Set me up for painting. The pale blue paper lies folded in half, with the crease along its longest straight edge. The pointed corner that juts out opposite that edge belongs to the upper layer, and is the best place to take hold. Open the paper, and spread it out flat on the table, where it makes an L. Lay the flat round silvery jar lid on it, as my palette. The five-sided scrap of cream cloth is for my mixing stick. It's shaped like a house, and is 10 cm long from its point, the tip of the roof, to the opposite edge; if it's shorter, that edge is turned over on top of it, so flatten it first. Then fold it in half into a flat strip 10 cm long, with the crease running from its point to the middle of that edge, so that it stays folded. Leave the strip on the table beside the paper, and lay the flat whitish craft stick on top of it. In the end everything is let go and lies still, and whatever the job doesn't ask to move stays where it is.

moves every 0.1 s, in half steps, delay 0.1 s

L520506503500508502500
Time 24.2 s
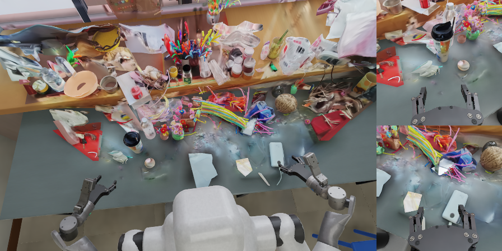C567 R613761315463559572588498547072e605724194 L400762294524555580596501471073e435736181

L538510506498518504500
L575520513496534508489e453460483
L599526518493546512489e431448486
L613534515489552513484
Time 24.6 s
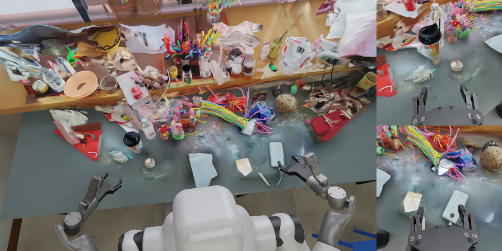C567 R613761315463559572588498547072e605724194 L413765297537558572587505451064e429733181

L611532517491552513490
L613530517493552512486e416464533
L613528519495552512490e407462548
L613532515493552514486
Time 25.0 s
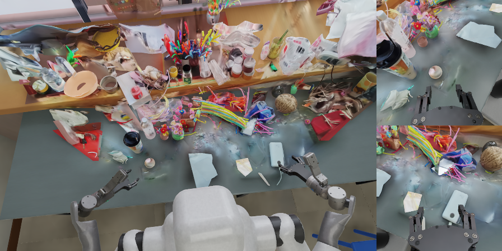C567 R613761315463559572588498547072e605724194 L435772301554566553564509424047e413726188

L611528517493552512491
L611526517495552514487
L607530519497552516491e422474627
L607530515501554516489e444486635
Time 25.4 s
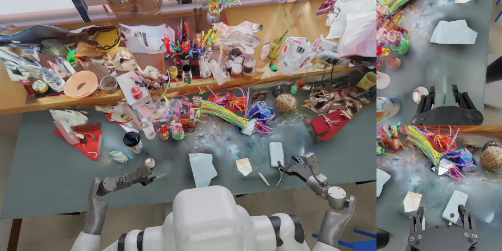C567 R613761315463559572588498547072e605724194 L458778304562573529531510406032e399724207

L603532512503554518493
L607530513507554520492
L613526515509554519495
L614526511513556519495
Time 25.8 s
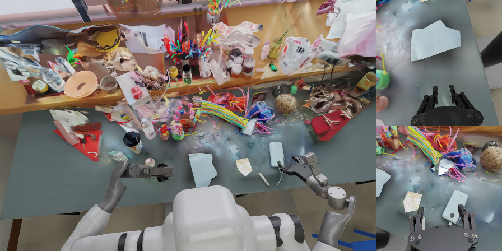C567 R613761315463559572588498547072e605724194 L477786305557582508492515401023e398729232

L614528509515556519500e547534623
L612530505517558519500e551518621
L604532502521558523500
L602532498523558521500
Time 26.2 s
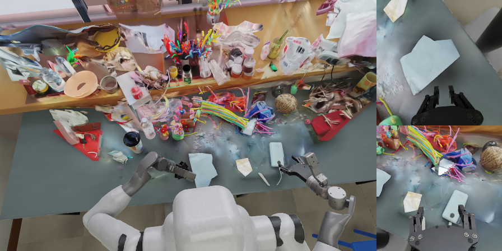C567 R613761315463559572588498547072e605724194 L498793307544590498452522415021e410736254

L605534494523558521500
L600536496523556521500e582490603
L602536496523556521500e588476604
L592536502525556524500
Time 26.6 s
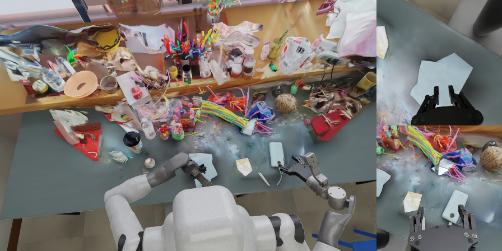C567 R613761315463559572588498547072e605724194 L519800306530595499420524445021e427737272

L594536498523556523500
L572528498517542517500
L550518499511528513500e563464548
L520510503506512506500e528468534
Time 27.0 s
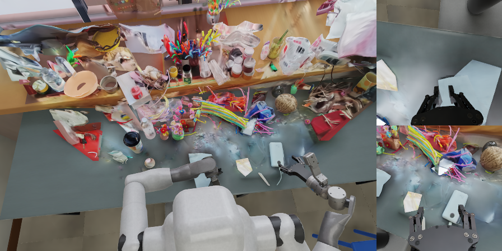C567 R613761315463559572588498547072e605724194 L534806305518598502405518475021e442734283

L504500508506504504500
L498502504
hold
hold
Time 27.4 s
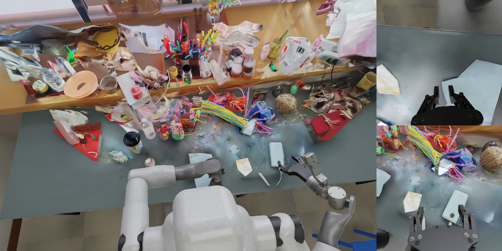C567 R613761315463559572588498547072e605724194 L535806306517598504404517476021e445731287

hold
L500502502
L500506502
L500508502e499476518
L502508500e501468524
L498504508
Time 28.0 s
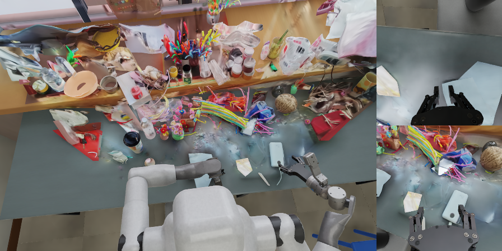C567 R613761315463559572588498547072e605724194 L535807306517598504404517476021e446729288

L500506504
L500508502
L502508502e503474518
L502510500e505470520
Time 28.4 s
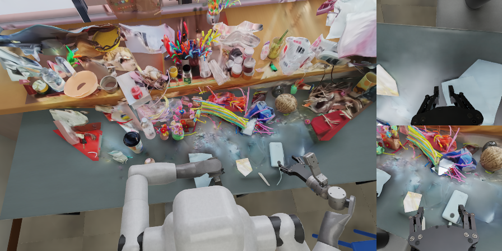C567 R613761315463559572588498547072e605724194 L535809306517598503404517476021e446726290

L498506508
L498508504
L500508502
L502508500e503484510
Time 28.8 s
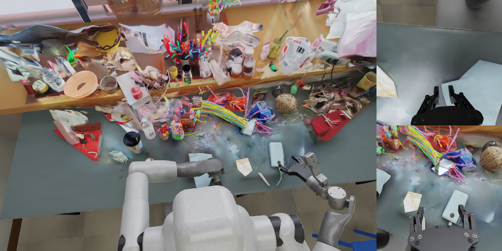C567 R613761315463559572588498547072e605724194 L535810307516599505404517477021e447723292

L502508498e505482510
L500508504
L498510502
L500506500
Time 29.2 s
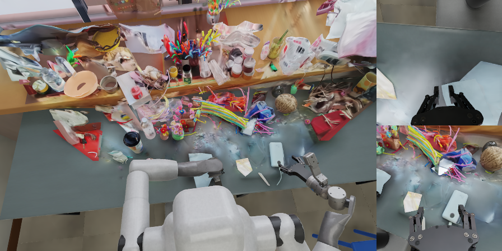C567 R613761315463559572588498547072e605724194 L535811307516599505404517477021e448722293

L500506498
L502508498e504492504
L502508496e504490506
L500506502
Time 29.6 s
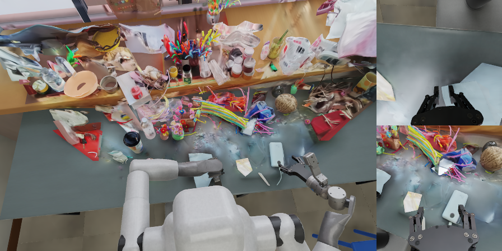C567 R613761315463559572588498547072e605724194 L535813307517599504404517477021e448721294

L500508502
L500506500
L500500500
hold
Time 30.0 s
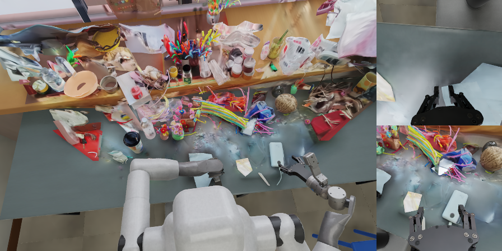C567 R613761315463559572588498547072e605724194 L535813307517599504404517477020e449721294

L500498500
hold
L500500500500500500480
L500502500500500500480
L500502500500500500490
L500502500500500500493
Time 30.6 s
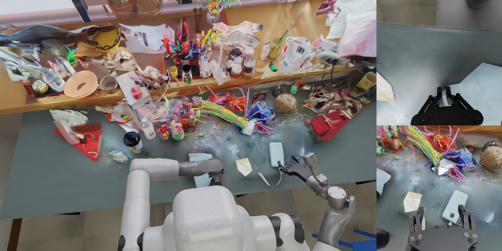C567 R613761315463559572588498547072e605724194 L535813307517599504404517477008e449721294

L500502498500500500493
L500502498500500500493
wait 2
L498488498
L496474498
L486446501
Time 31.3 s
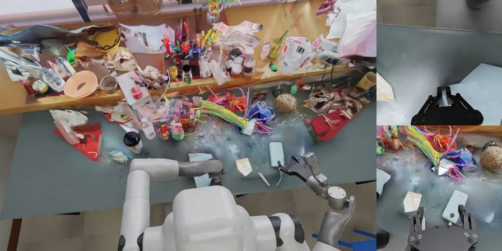C567 R613761315463559572588498547072e605724194 L535811306516599504404517477008e447719295

L478424501500500502493
L464412498500500504493
L454410495500500506493e461426520
L438418492500500508493e453418517
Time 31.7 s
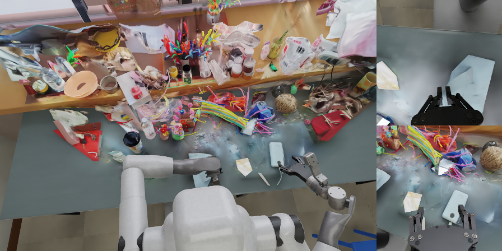C567 R613761315463559572588498547072e605724194 L528796304514599502404514476008e441711296

L424424493504502508493
L413442487502500508493
L411452482500500508493e435436488
L405472480499500510493e437436484
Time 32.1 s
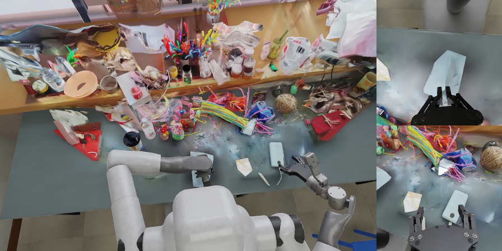C567 R613761315463559572588498547072e605724194 L512784300508600501403508477008e429699296

L399484484501500510493
L399504478497500510493
L401518478498500508493
L407538478498498506493e446470465
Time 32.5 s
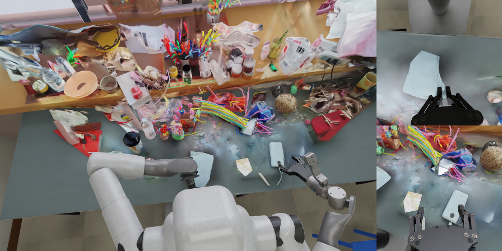C567 R613761315463559572588498547072e605724194 L493784297502600501403502477008e416692291

L413550479e454474467
L421560483
L431570482
L449574481
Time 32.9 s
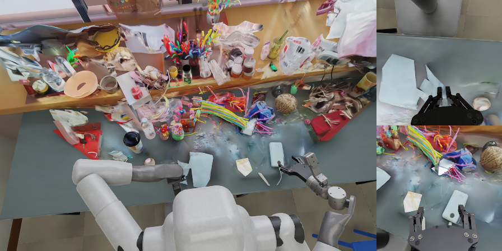C567 R613761315463559572588498547072e605724194 L478796294501600501403502477008e408691285

L461576484
L477566489
L483556491
L492538496
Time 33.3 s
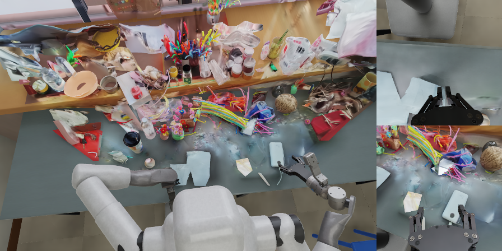C567 R613761315463559572588498547072e605724194 L473809292501600501403501476008e406696282

L494526496e498528494
L498512498500502502514e496522492
L498506496500500502511
L500502498500500500508
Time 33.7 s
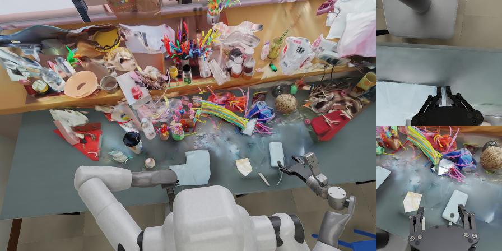C567 R613761315463559572588498547072e605724194 L472812291500600501403500477018e407699282

hold
hold
hold
hold
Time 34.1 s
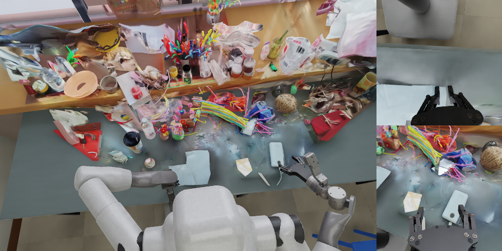C567 R613761315463559572588498547072e605724194 L472812292500600501403500477018e406700282

hold
hold
hold
hold
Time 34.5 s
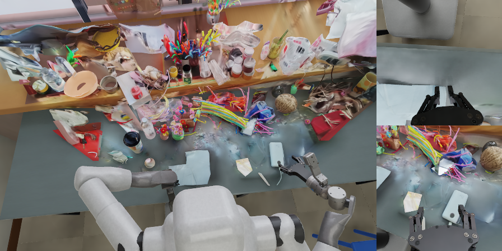C567 R613761315463559572588498547072e605724194 L472812292500600501403500477018e406700281

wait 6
L500488500
L500476500
L481460519500482500515
L464452538500466500515
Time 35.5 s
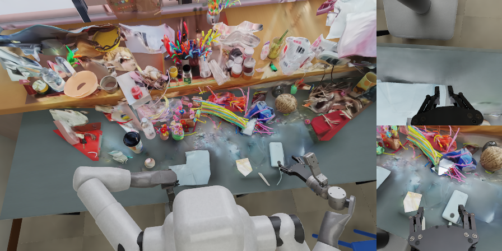C567 R613761315463559572588498547072e605724194 L471808292501600499404500472022e404698279

L446458559502450502531
L440466566502444502523
L431478572502440502528
L431484572502440500517
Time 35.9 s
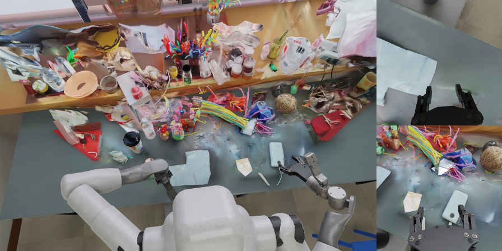C567 R613761315463559572588498547072e605724194 L460802303500600499421500439057e398695273

L432496570502438500515
L432506570502438500507
L434516566500440502500
L434520564500442502500
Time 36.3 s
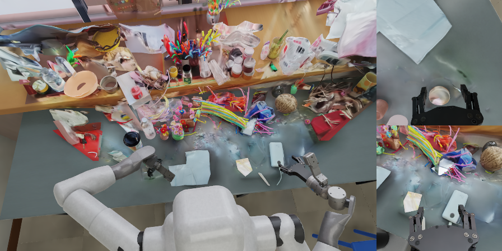C567 R613761315463559572588498547072e605724194 L446802316500600500455500411071e396695270

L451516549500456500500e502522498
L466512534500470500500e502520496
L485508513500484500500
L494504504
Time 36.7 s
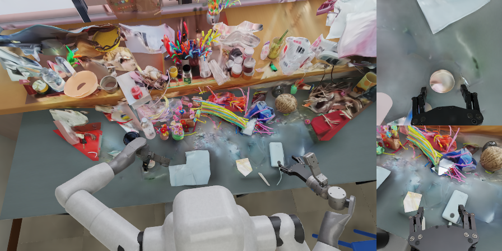C567 R613761315463559572588498547072e605724194 L439805324500600500477500403071e396698269

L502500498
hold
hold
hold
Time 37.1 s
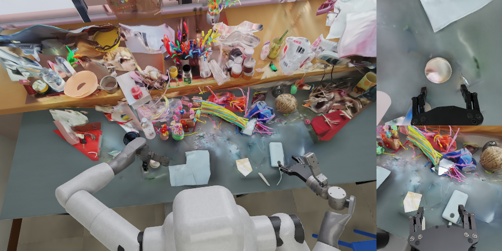C567 R613761315463559572588498547072e605724194 L439805324500600500477500403071e396699269

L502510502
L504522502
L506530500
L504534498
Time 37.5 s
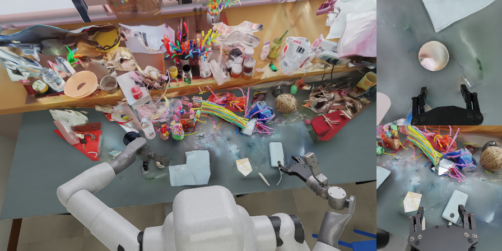C567 R613761315463559572588498547072e605724194 L440808325500600501477501403071e397700270

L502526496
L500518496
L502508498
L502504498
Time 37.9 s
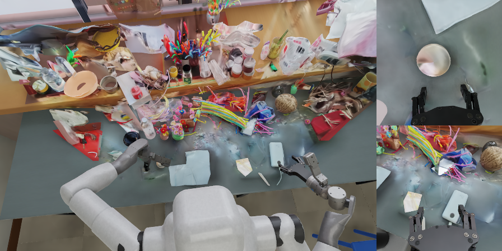C567 R613761315463559572588498547072e605724194 L440812324500600501477501403071e398702271

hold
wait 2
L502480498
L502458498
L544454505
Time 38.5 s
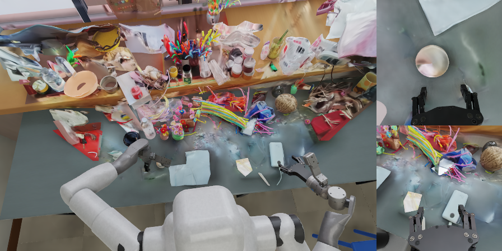C567 R613761315463559572588498547072e605724194 L440809323500600500477500403071e399701272

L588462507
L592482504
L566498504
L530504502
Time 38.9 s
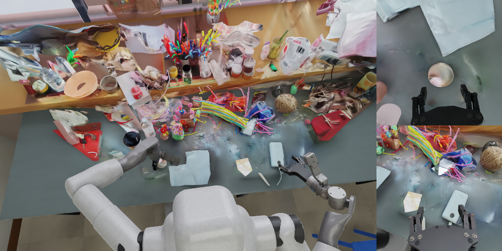C567 R613761315463559572588498547072e605724194 L455805324500600500477500403071e402701276

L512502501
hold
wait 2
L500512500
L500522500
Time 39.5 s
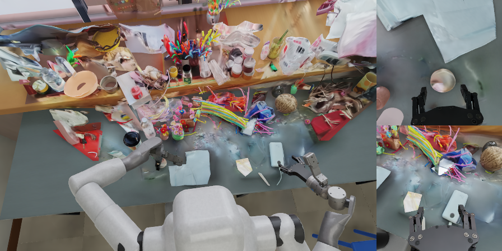C567 R613761315463559572588498547072e605724194 L456806325500600501477501403071e403702278

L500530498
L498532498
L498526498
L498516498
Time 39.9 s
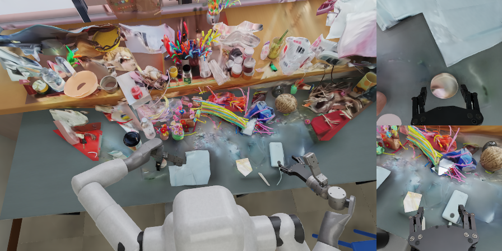C567 R613761315463559572588498547072e605724194 L456811325500600500477500403071e404705278

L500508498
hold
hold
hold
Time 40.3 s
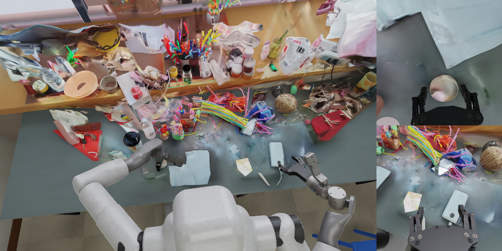C567 R613761315463559572588498547072e605724194 L456812325500600500477500403071e405705278

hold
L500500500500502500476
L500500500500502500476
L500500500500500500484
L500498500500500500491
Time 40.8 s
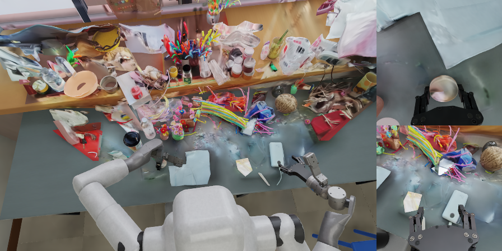C567 R613761315463559572588498547072e605724194 L456812324500600500477500403058e405705278

L500498500500500500491
L500500500500500500491
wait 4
L504480498
L510458497
L543448487
L575450479
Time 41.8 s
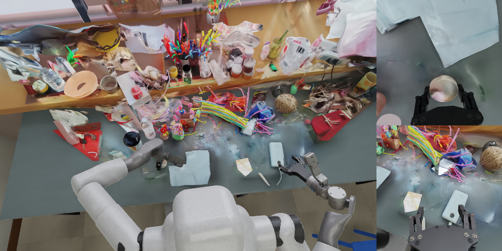C567 R613761315463559572588498547072e605724194 L459806323499600500478500402058e406704280

L604470466
L612488463
L617498457
L617500455
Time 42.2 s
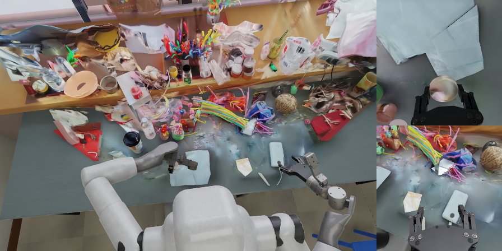C567 R613761315463559572588498547072e605724194 L479802316499600501478500403058e413706285

L594520466
L574542472
L537546484
L519540489
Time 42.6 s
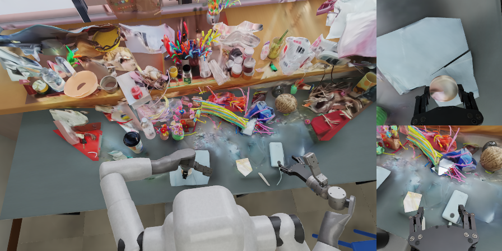C567 R613761315463559572588498547072e605724194 L494808310500600500476500403058e423713289

L504526498e507526490
L502516496
L502506496
hold
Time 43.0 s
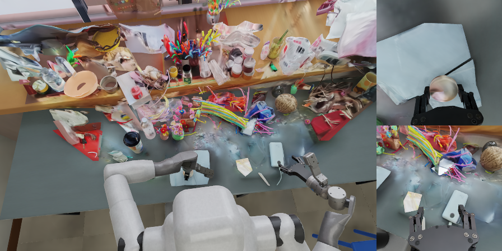C567 R613761315463559572588498547072e605724194 L495811310500600500477500403058e425717288

hold
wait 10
R488514507494502498491 L500500500500500500516
R477530515490504495491 L500500500500500500516
R450552529482506493474 L500500500500500500512
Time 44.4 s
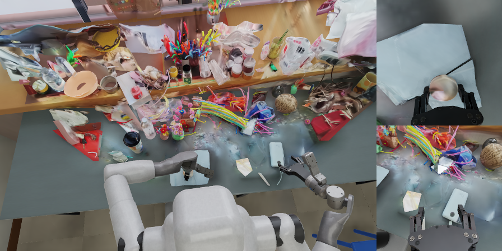C567 R611764316466563570589498546065e606725196 L495811310500600500477500403069e425717288

R435572540476508493479
R425572539474506492473 L500488500
R430570532473506490484 L500476500
R437564522473506490484 L496452502
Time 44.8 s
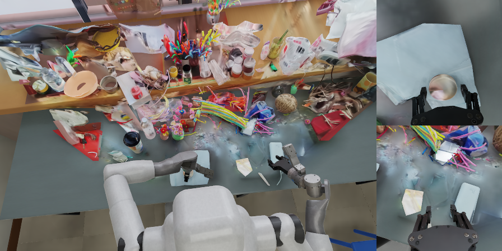C567 R600780322476578558592500538033e609730204 L495810310500600500477500403071e423715288

R443560517473506490491 L492434504
R451556507473506490493 L456438505500500494500
R456554503473506490500 L420450505499500488500
R460554500473506490500 L396458504497498488500
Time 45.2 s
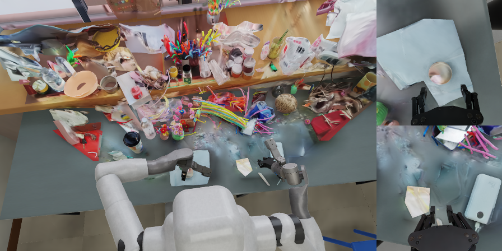C567 R590792324484589543595502532023e614734217 L486799310504600499476500403071e414708284

R469558490469506488500e592440604 L398458502499498488500
R471566482463508484500e575448621 L398458502499498488500
R471574476459510481500e548468629 L398458500497498488500
R481562481465508482500e527484610 L398458504499498488500
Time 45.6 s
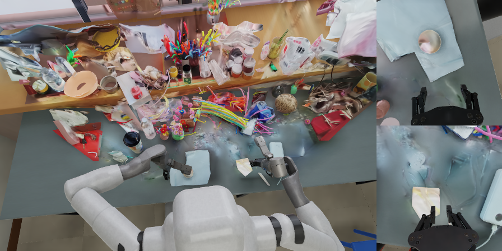C567 R583801322489595529596503528023e624729231 L466791309514599496476499403071e397700268

R491548485471504484500e509496585 L398460504499498488500
R498522498487500491500 L398460502499498488500
R500502506 L396460504499498488500
Re519470517 L420468505498498492500
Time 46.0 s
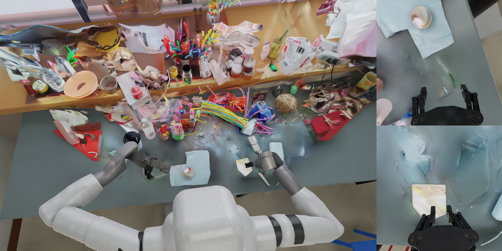C567 R581807320495599517597500526023e626727244 L446784309523597494476500403071e388694253

Re525462524 L445478507500498494500
R506500502 L478488505
L490496503
hold
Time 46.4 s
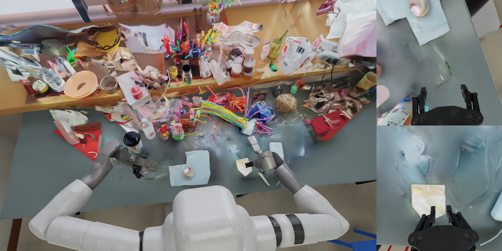C567 R581807321495599517596500526023e628724246 L439781309525597494476500403071e385692246

hold
hold
hold
hold
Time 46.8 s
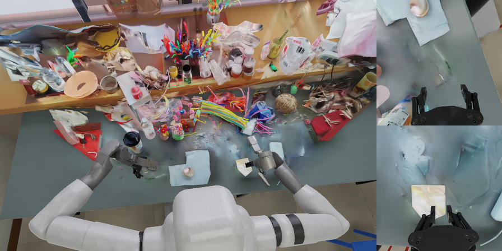C567 R581807321496599517597500526023e629724246 L439781309525597494476500403071e385692246

hold
hold
R502504498
R504506498
R506508498e515474515
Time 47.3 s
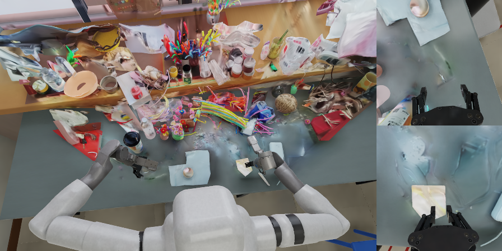C567 R581807321495598517597500526023e629722247 L439781310525597494476500403071e385692246

R504508498e517468519
R508506500
R504508500
R506508500e509482513
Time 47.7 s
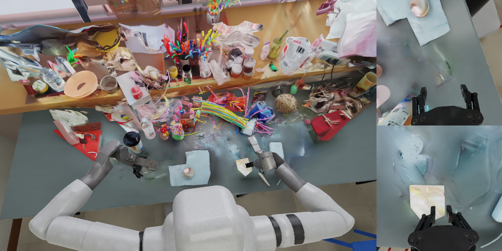C567 R582809321495599516597500526023e631719249 L439781310525597494476500403071e385692246

R504508500e511476515
R506504500
R502506500
R502508500
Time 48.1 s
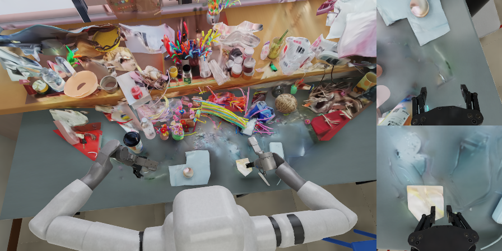C567 R583810320495599516597500526023e632716251 L439781310525597494476500403071e385692246

R502508500e504490508
R498508500e503488510
R502508500
R500508500
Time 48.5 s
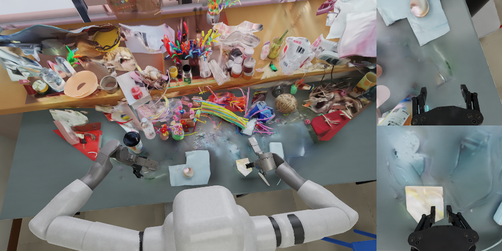C567 R583812320495599516597500526023e632715252 L439781310525597494476500403071e385692246

R500508500
R498508500
R498510500
R498510500e501494510
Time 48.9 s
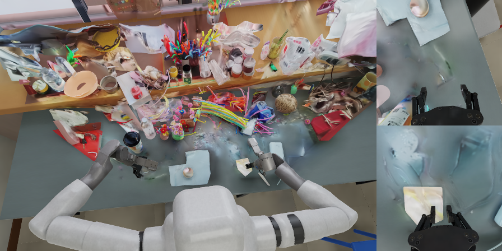C567 R583813321495598517597500526023e632715252 L439781310525597494476500403072e385692246

R500500500
R500500500500500500500
hold
hold
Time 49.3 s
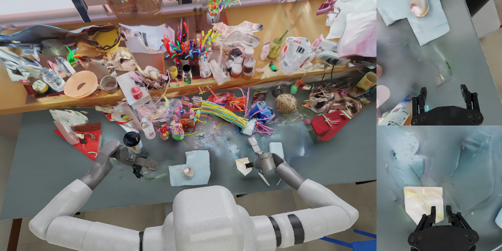C567 R583813321495598517597500526022e633714253 L439781310525597494476500403072e385692246

hold
R498500500
R498498500
R498498500500500500478
R500498500500500500478
R498498500500500500488
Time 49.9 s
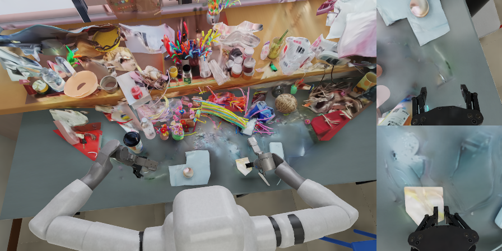C567 R583813321495598517597500526008e633715253 L439781310525597494476500403072e385692246

R498498500500500500492
R498498500500500500492
R500500500500500500492
hold
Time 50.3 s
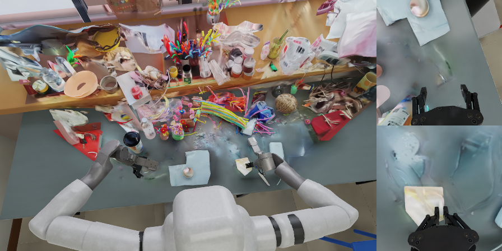C567 R583813321495598517597500526009e632715254 L439781310525597494476500403072e385692246

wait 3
R486496497500488500492
R472492496500476500492
R440490492500464502492
R420492491500458502492
R409496488500456502492
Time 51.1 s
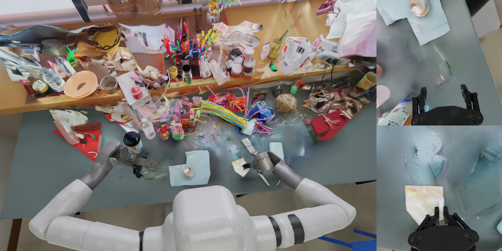C567 R573812320492598516588500548009e631717257 L439781310525597494476500403072e385692246

R408498490500458500492
R427488489502468498492e481510541
R440476492506476496492e490498535
R466464492508488493492
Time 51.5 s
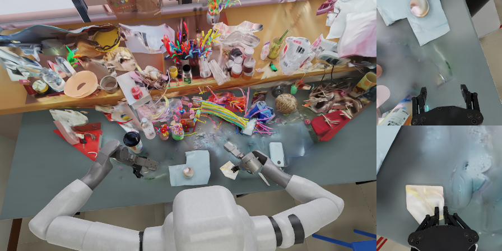C567 R559810318490598515574497567009e627721262 L439781310525597494476500403072e385692246

R473460484508496493492
R471468476508498493492
R468478470506498494492e493504514
R462492466506500494492e491502521
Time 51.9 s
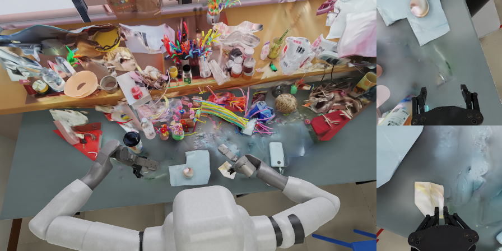C567 R553803313495598520573490568009e625724263 L439781310525597494476500403072e385692246

R468498470509500491492
R464512466506498494492
R464522466504498494492
R478524473502500494492e483508523
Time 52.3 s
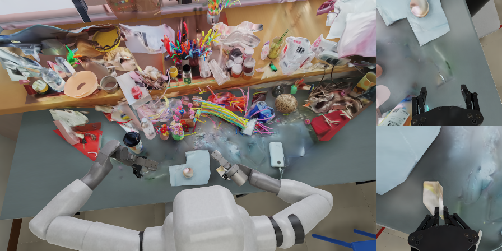C567 R547805309501596527572480567009e622726266 L439781310525597494476500403072e385692246

R483520479502500498492e490494529
R500508498502498496514
R502502500500500498510
R502500502500500500508
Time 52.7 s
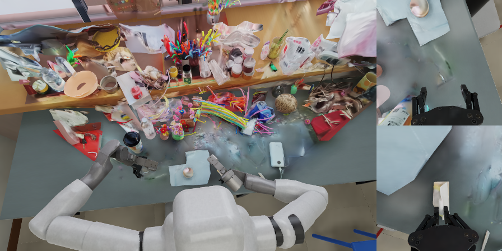C567 R545807306502596527571479567017e620727269 L439781310525597494476500403072e385692246

hold
hold
hold
hold
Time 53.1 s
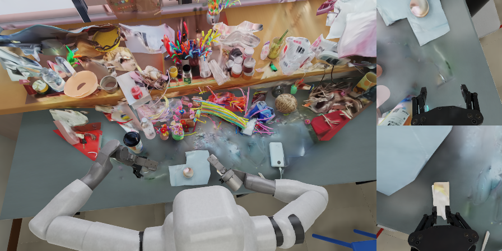C567 R545807306502596527572480567018e620727269 L439781310525597494476500403072e385692246

hold
hold
hold
hold
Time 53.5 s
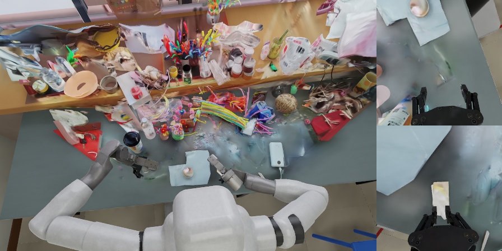C567 R545807306502596527571480567018e620727269 L439781310525597494476500403072e385692246

hold
hold
hold
hold
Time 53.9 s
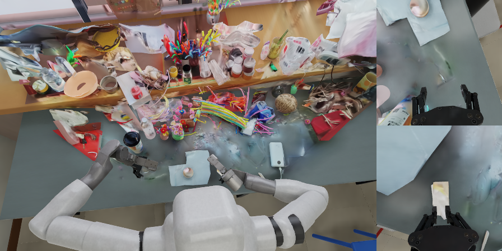C567 R545807306502596527571480567018e620727269 L439781310525597494476500403072e385692246

hold
hold
hold
hold
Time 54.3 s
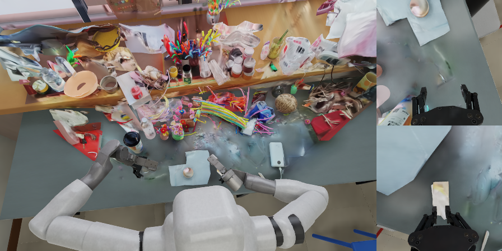C567 R545807306502596527571480567018e620727269 L439781310525597494476500403072e385692246

hold
hold
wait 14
R500488496
R498478494
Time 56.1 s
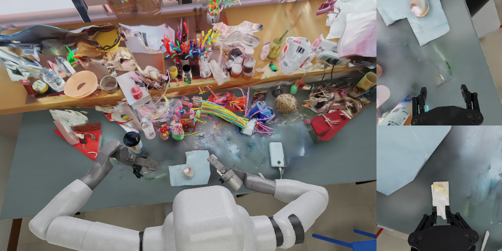C567 R546807306502596527571480567018e621725269 L439781310525597494476500403072e385692246

R527464492496502500500
R559456492492506502500e550424501
R590460498490508501506e567398486
R606468503488510499506
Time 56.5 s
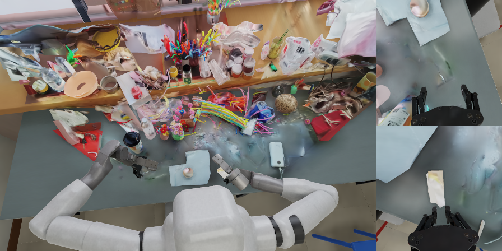C567 R555800303501598521574485566019e628715266 L439781310525597494476500403072e385692246

R614486501488510499506
R614496501488512501500
R617516495486512499500
R616530497486512499500
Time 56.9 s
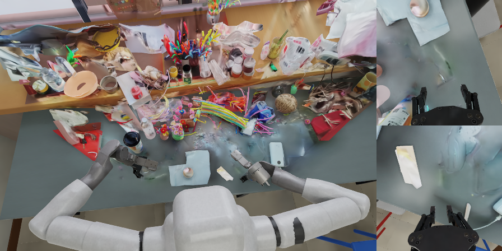C567 R576799303501599512579492561024e637698259 L439781310525597494476500403072e385692246

R611542493484512501500
R607546493484512501500
R581538493488510499500
R556526495492506500500
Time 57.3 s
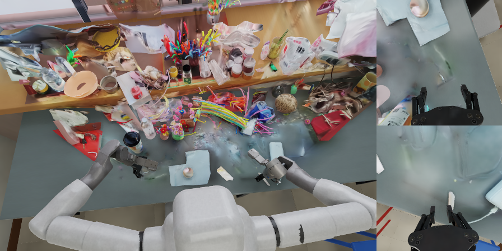C567 R596807302500600502583499556024e639691255 L439781310525597494476500403072e385692246

R526514496
R512506497
hold
hold
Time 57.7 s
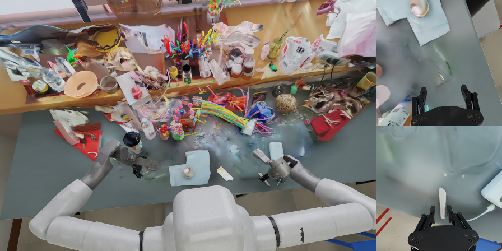C567 R599808302500600500583500555024e639691254 L439781310525597494476500403072e385692246

hold
R506506496
R510512495500502500500
R510518495
R508522496
R502518498
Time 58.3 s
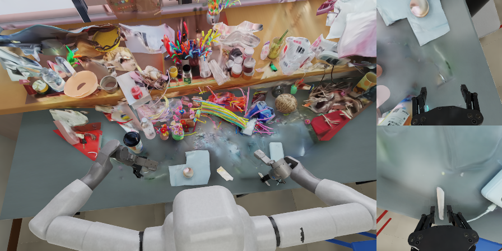C567 R601811301500600500584500555024e639691254 L439781310525597494476500403072e385692246

R498512498
R498506498
hold
hold
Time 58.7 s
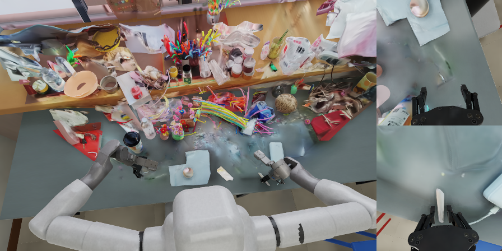C567 R601813301500600500584500555024e639692255 L439781310525597494476500403072e385692246

hold
R498504500
R498508500
R498510500
R498510500
R498506500
R498502500
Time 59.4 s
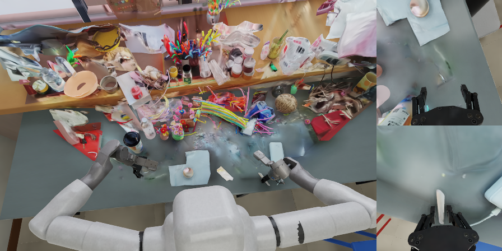C567 R601814301500600500584500555024e638693255 L439781310525597494476500403072e385692246

R498498500
R498494500
R498496500500500500491
R502502500500500498491
R502506502500500498487
R500506500500500500492
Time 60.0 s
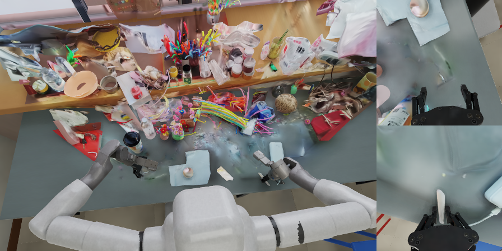C567 R601814301500600500584500555014e638693255 L439781310525597494476500403072e385692246

R500504498500500500495
hold
hold
R500502498
R500500500500500500506
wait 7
R500482500
R498464500
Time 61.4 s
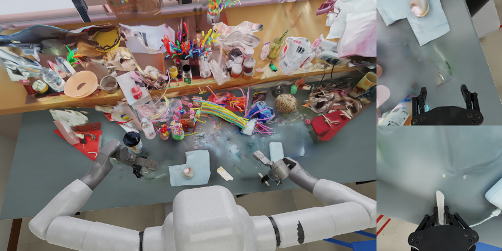C567 R601813301500600500584500555013e638693255 L439781310525597494476500403072e385692246

R463458508500496500500
R427464514502492500500
R395474518502490502500
R391482515502488502500
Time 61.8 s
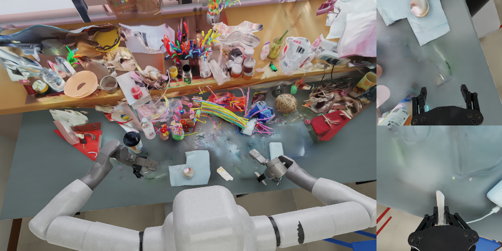C567 R590807302501600499582499557013e637696258 L439781310525597494476500403072e385692246

R389490517502488502500
R391496515502488502500
R389502517502488502500
R391506515500488502500
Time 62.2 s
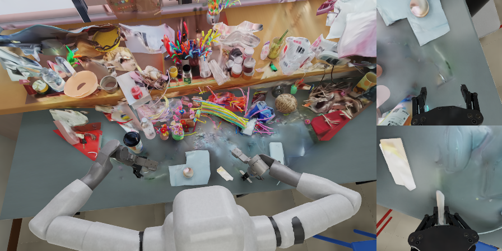C567 R568806304501600500577499564013e631709266 L439781310525597494476500403072e385692246

R393510513500488502500
R395512516502490502500
R421510511502492502500e450522559
R445506509500494500500e465500552
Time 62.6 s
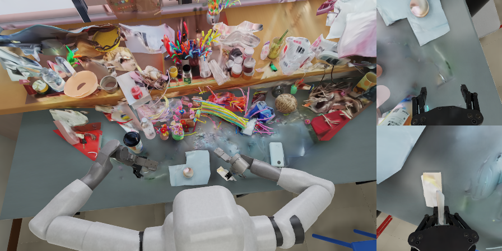C567 R549809306499600500573501569013e621720276 L439781310525597494476500403072e385692246

R479500511
R490498507
hold
hold
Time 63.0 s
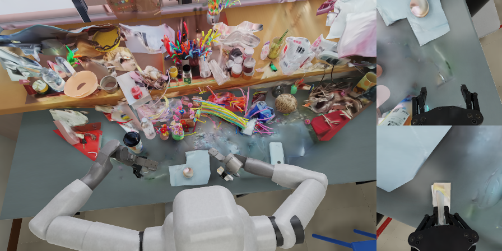C567 R546809307500600500572500570013e617720281 L439781310525597494476500403072e385692246

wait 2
R500506502
R500514502
R500518500
R500518498e497484518
R500512498e499476522
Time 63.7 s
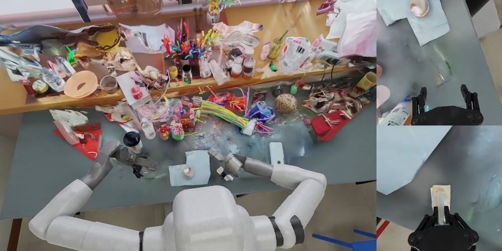C567 R545812307500600499572501569013e617720281 L439781310525597494476500403072e385692246

R504506504
R502502504502500500514
hold
Re501484512
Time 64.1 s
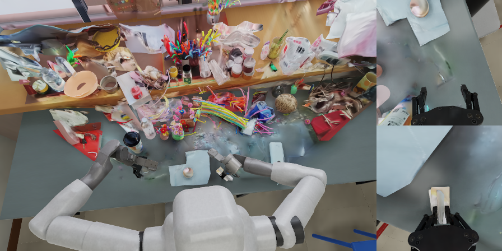C567 R546813307500600501572500570024e616717284 L439781310525597494476500403072e385692246

R502500498500500500493e501484512
R504498502500500500491
R502498500500500500494
R500500498
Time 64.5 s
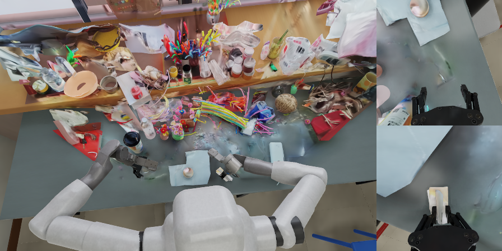C567 R546813307500600500572500570018e617716285 L439781310525597494476500403072e385692246

hold
hold
hold
R500488500
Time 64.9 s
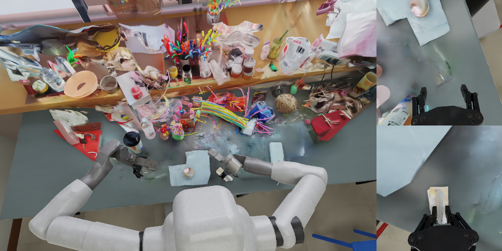C567 R546813307500600501572499570018e617715285 L439781310525597494476500403072e385692246

R500478500
R510456503502500502500
R518438501506500504500e535452490
R542430499513500511520e565434454
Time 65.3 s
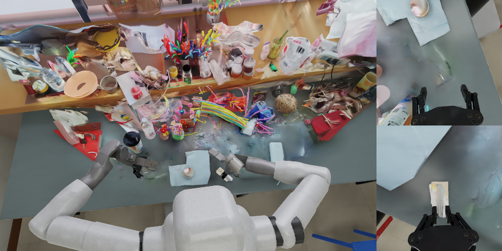C567 R547805307498600501572500569018e622710281 L439781310525597494476500403072e385692246

R561430494519500517520
R573430488519502517530
R571430484517502517519
R555448487513502513517
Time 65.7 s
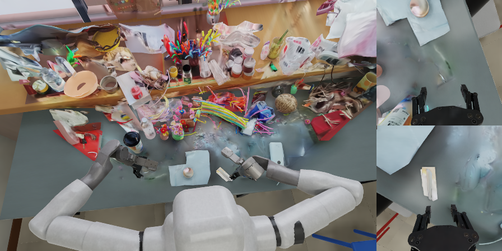C567 R559791305485598515571501570051e634696267 L439781310525597494476500403072e385692246

R541466490510502507509
R518484495504500502505
R508496498
hold
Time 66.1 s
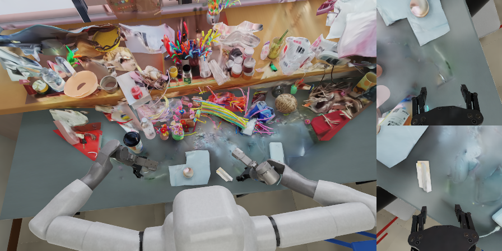C567 R564786304482597518572500570059e639688255 L439781310525597494476500403072e385692246

hold
hold
hold
hold
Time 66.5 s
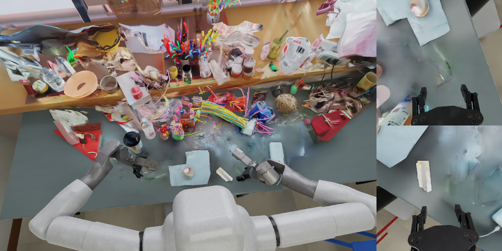C567 R564786304482597518572500570059e639688256 L439781310525597494476500403072e385692246

hold
hold
hold
hold
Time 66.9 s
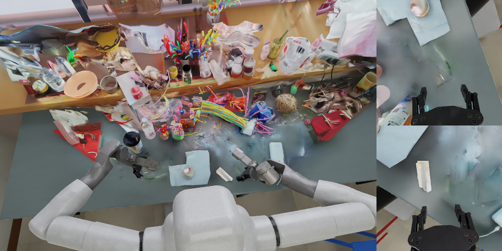C567 R564786304482597518572500570059e639688256 L439781310525597494476500403072e385692246

hold
hold
hold
hold
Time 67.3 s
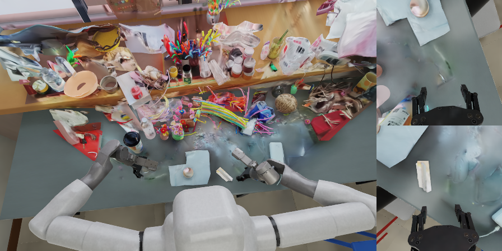C567 R564786304482597518572500570059e639688256 L439781310525597494476500403072e385692246

done
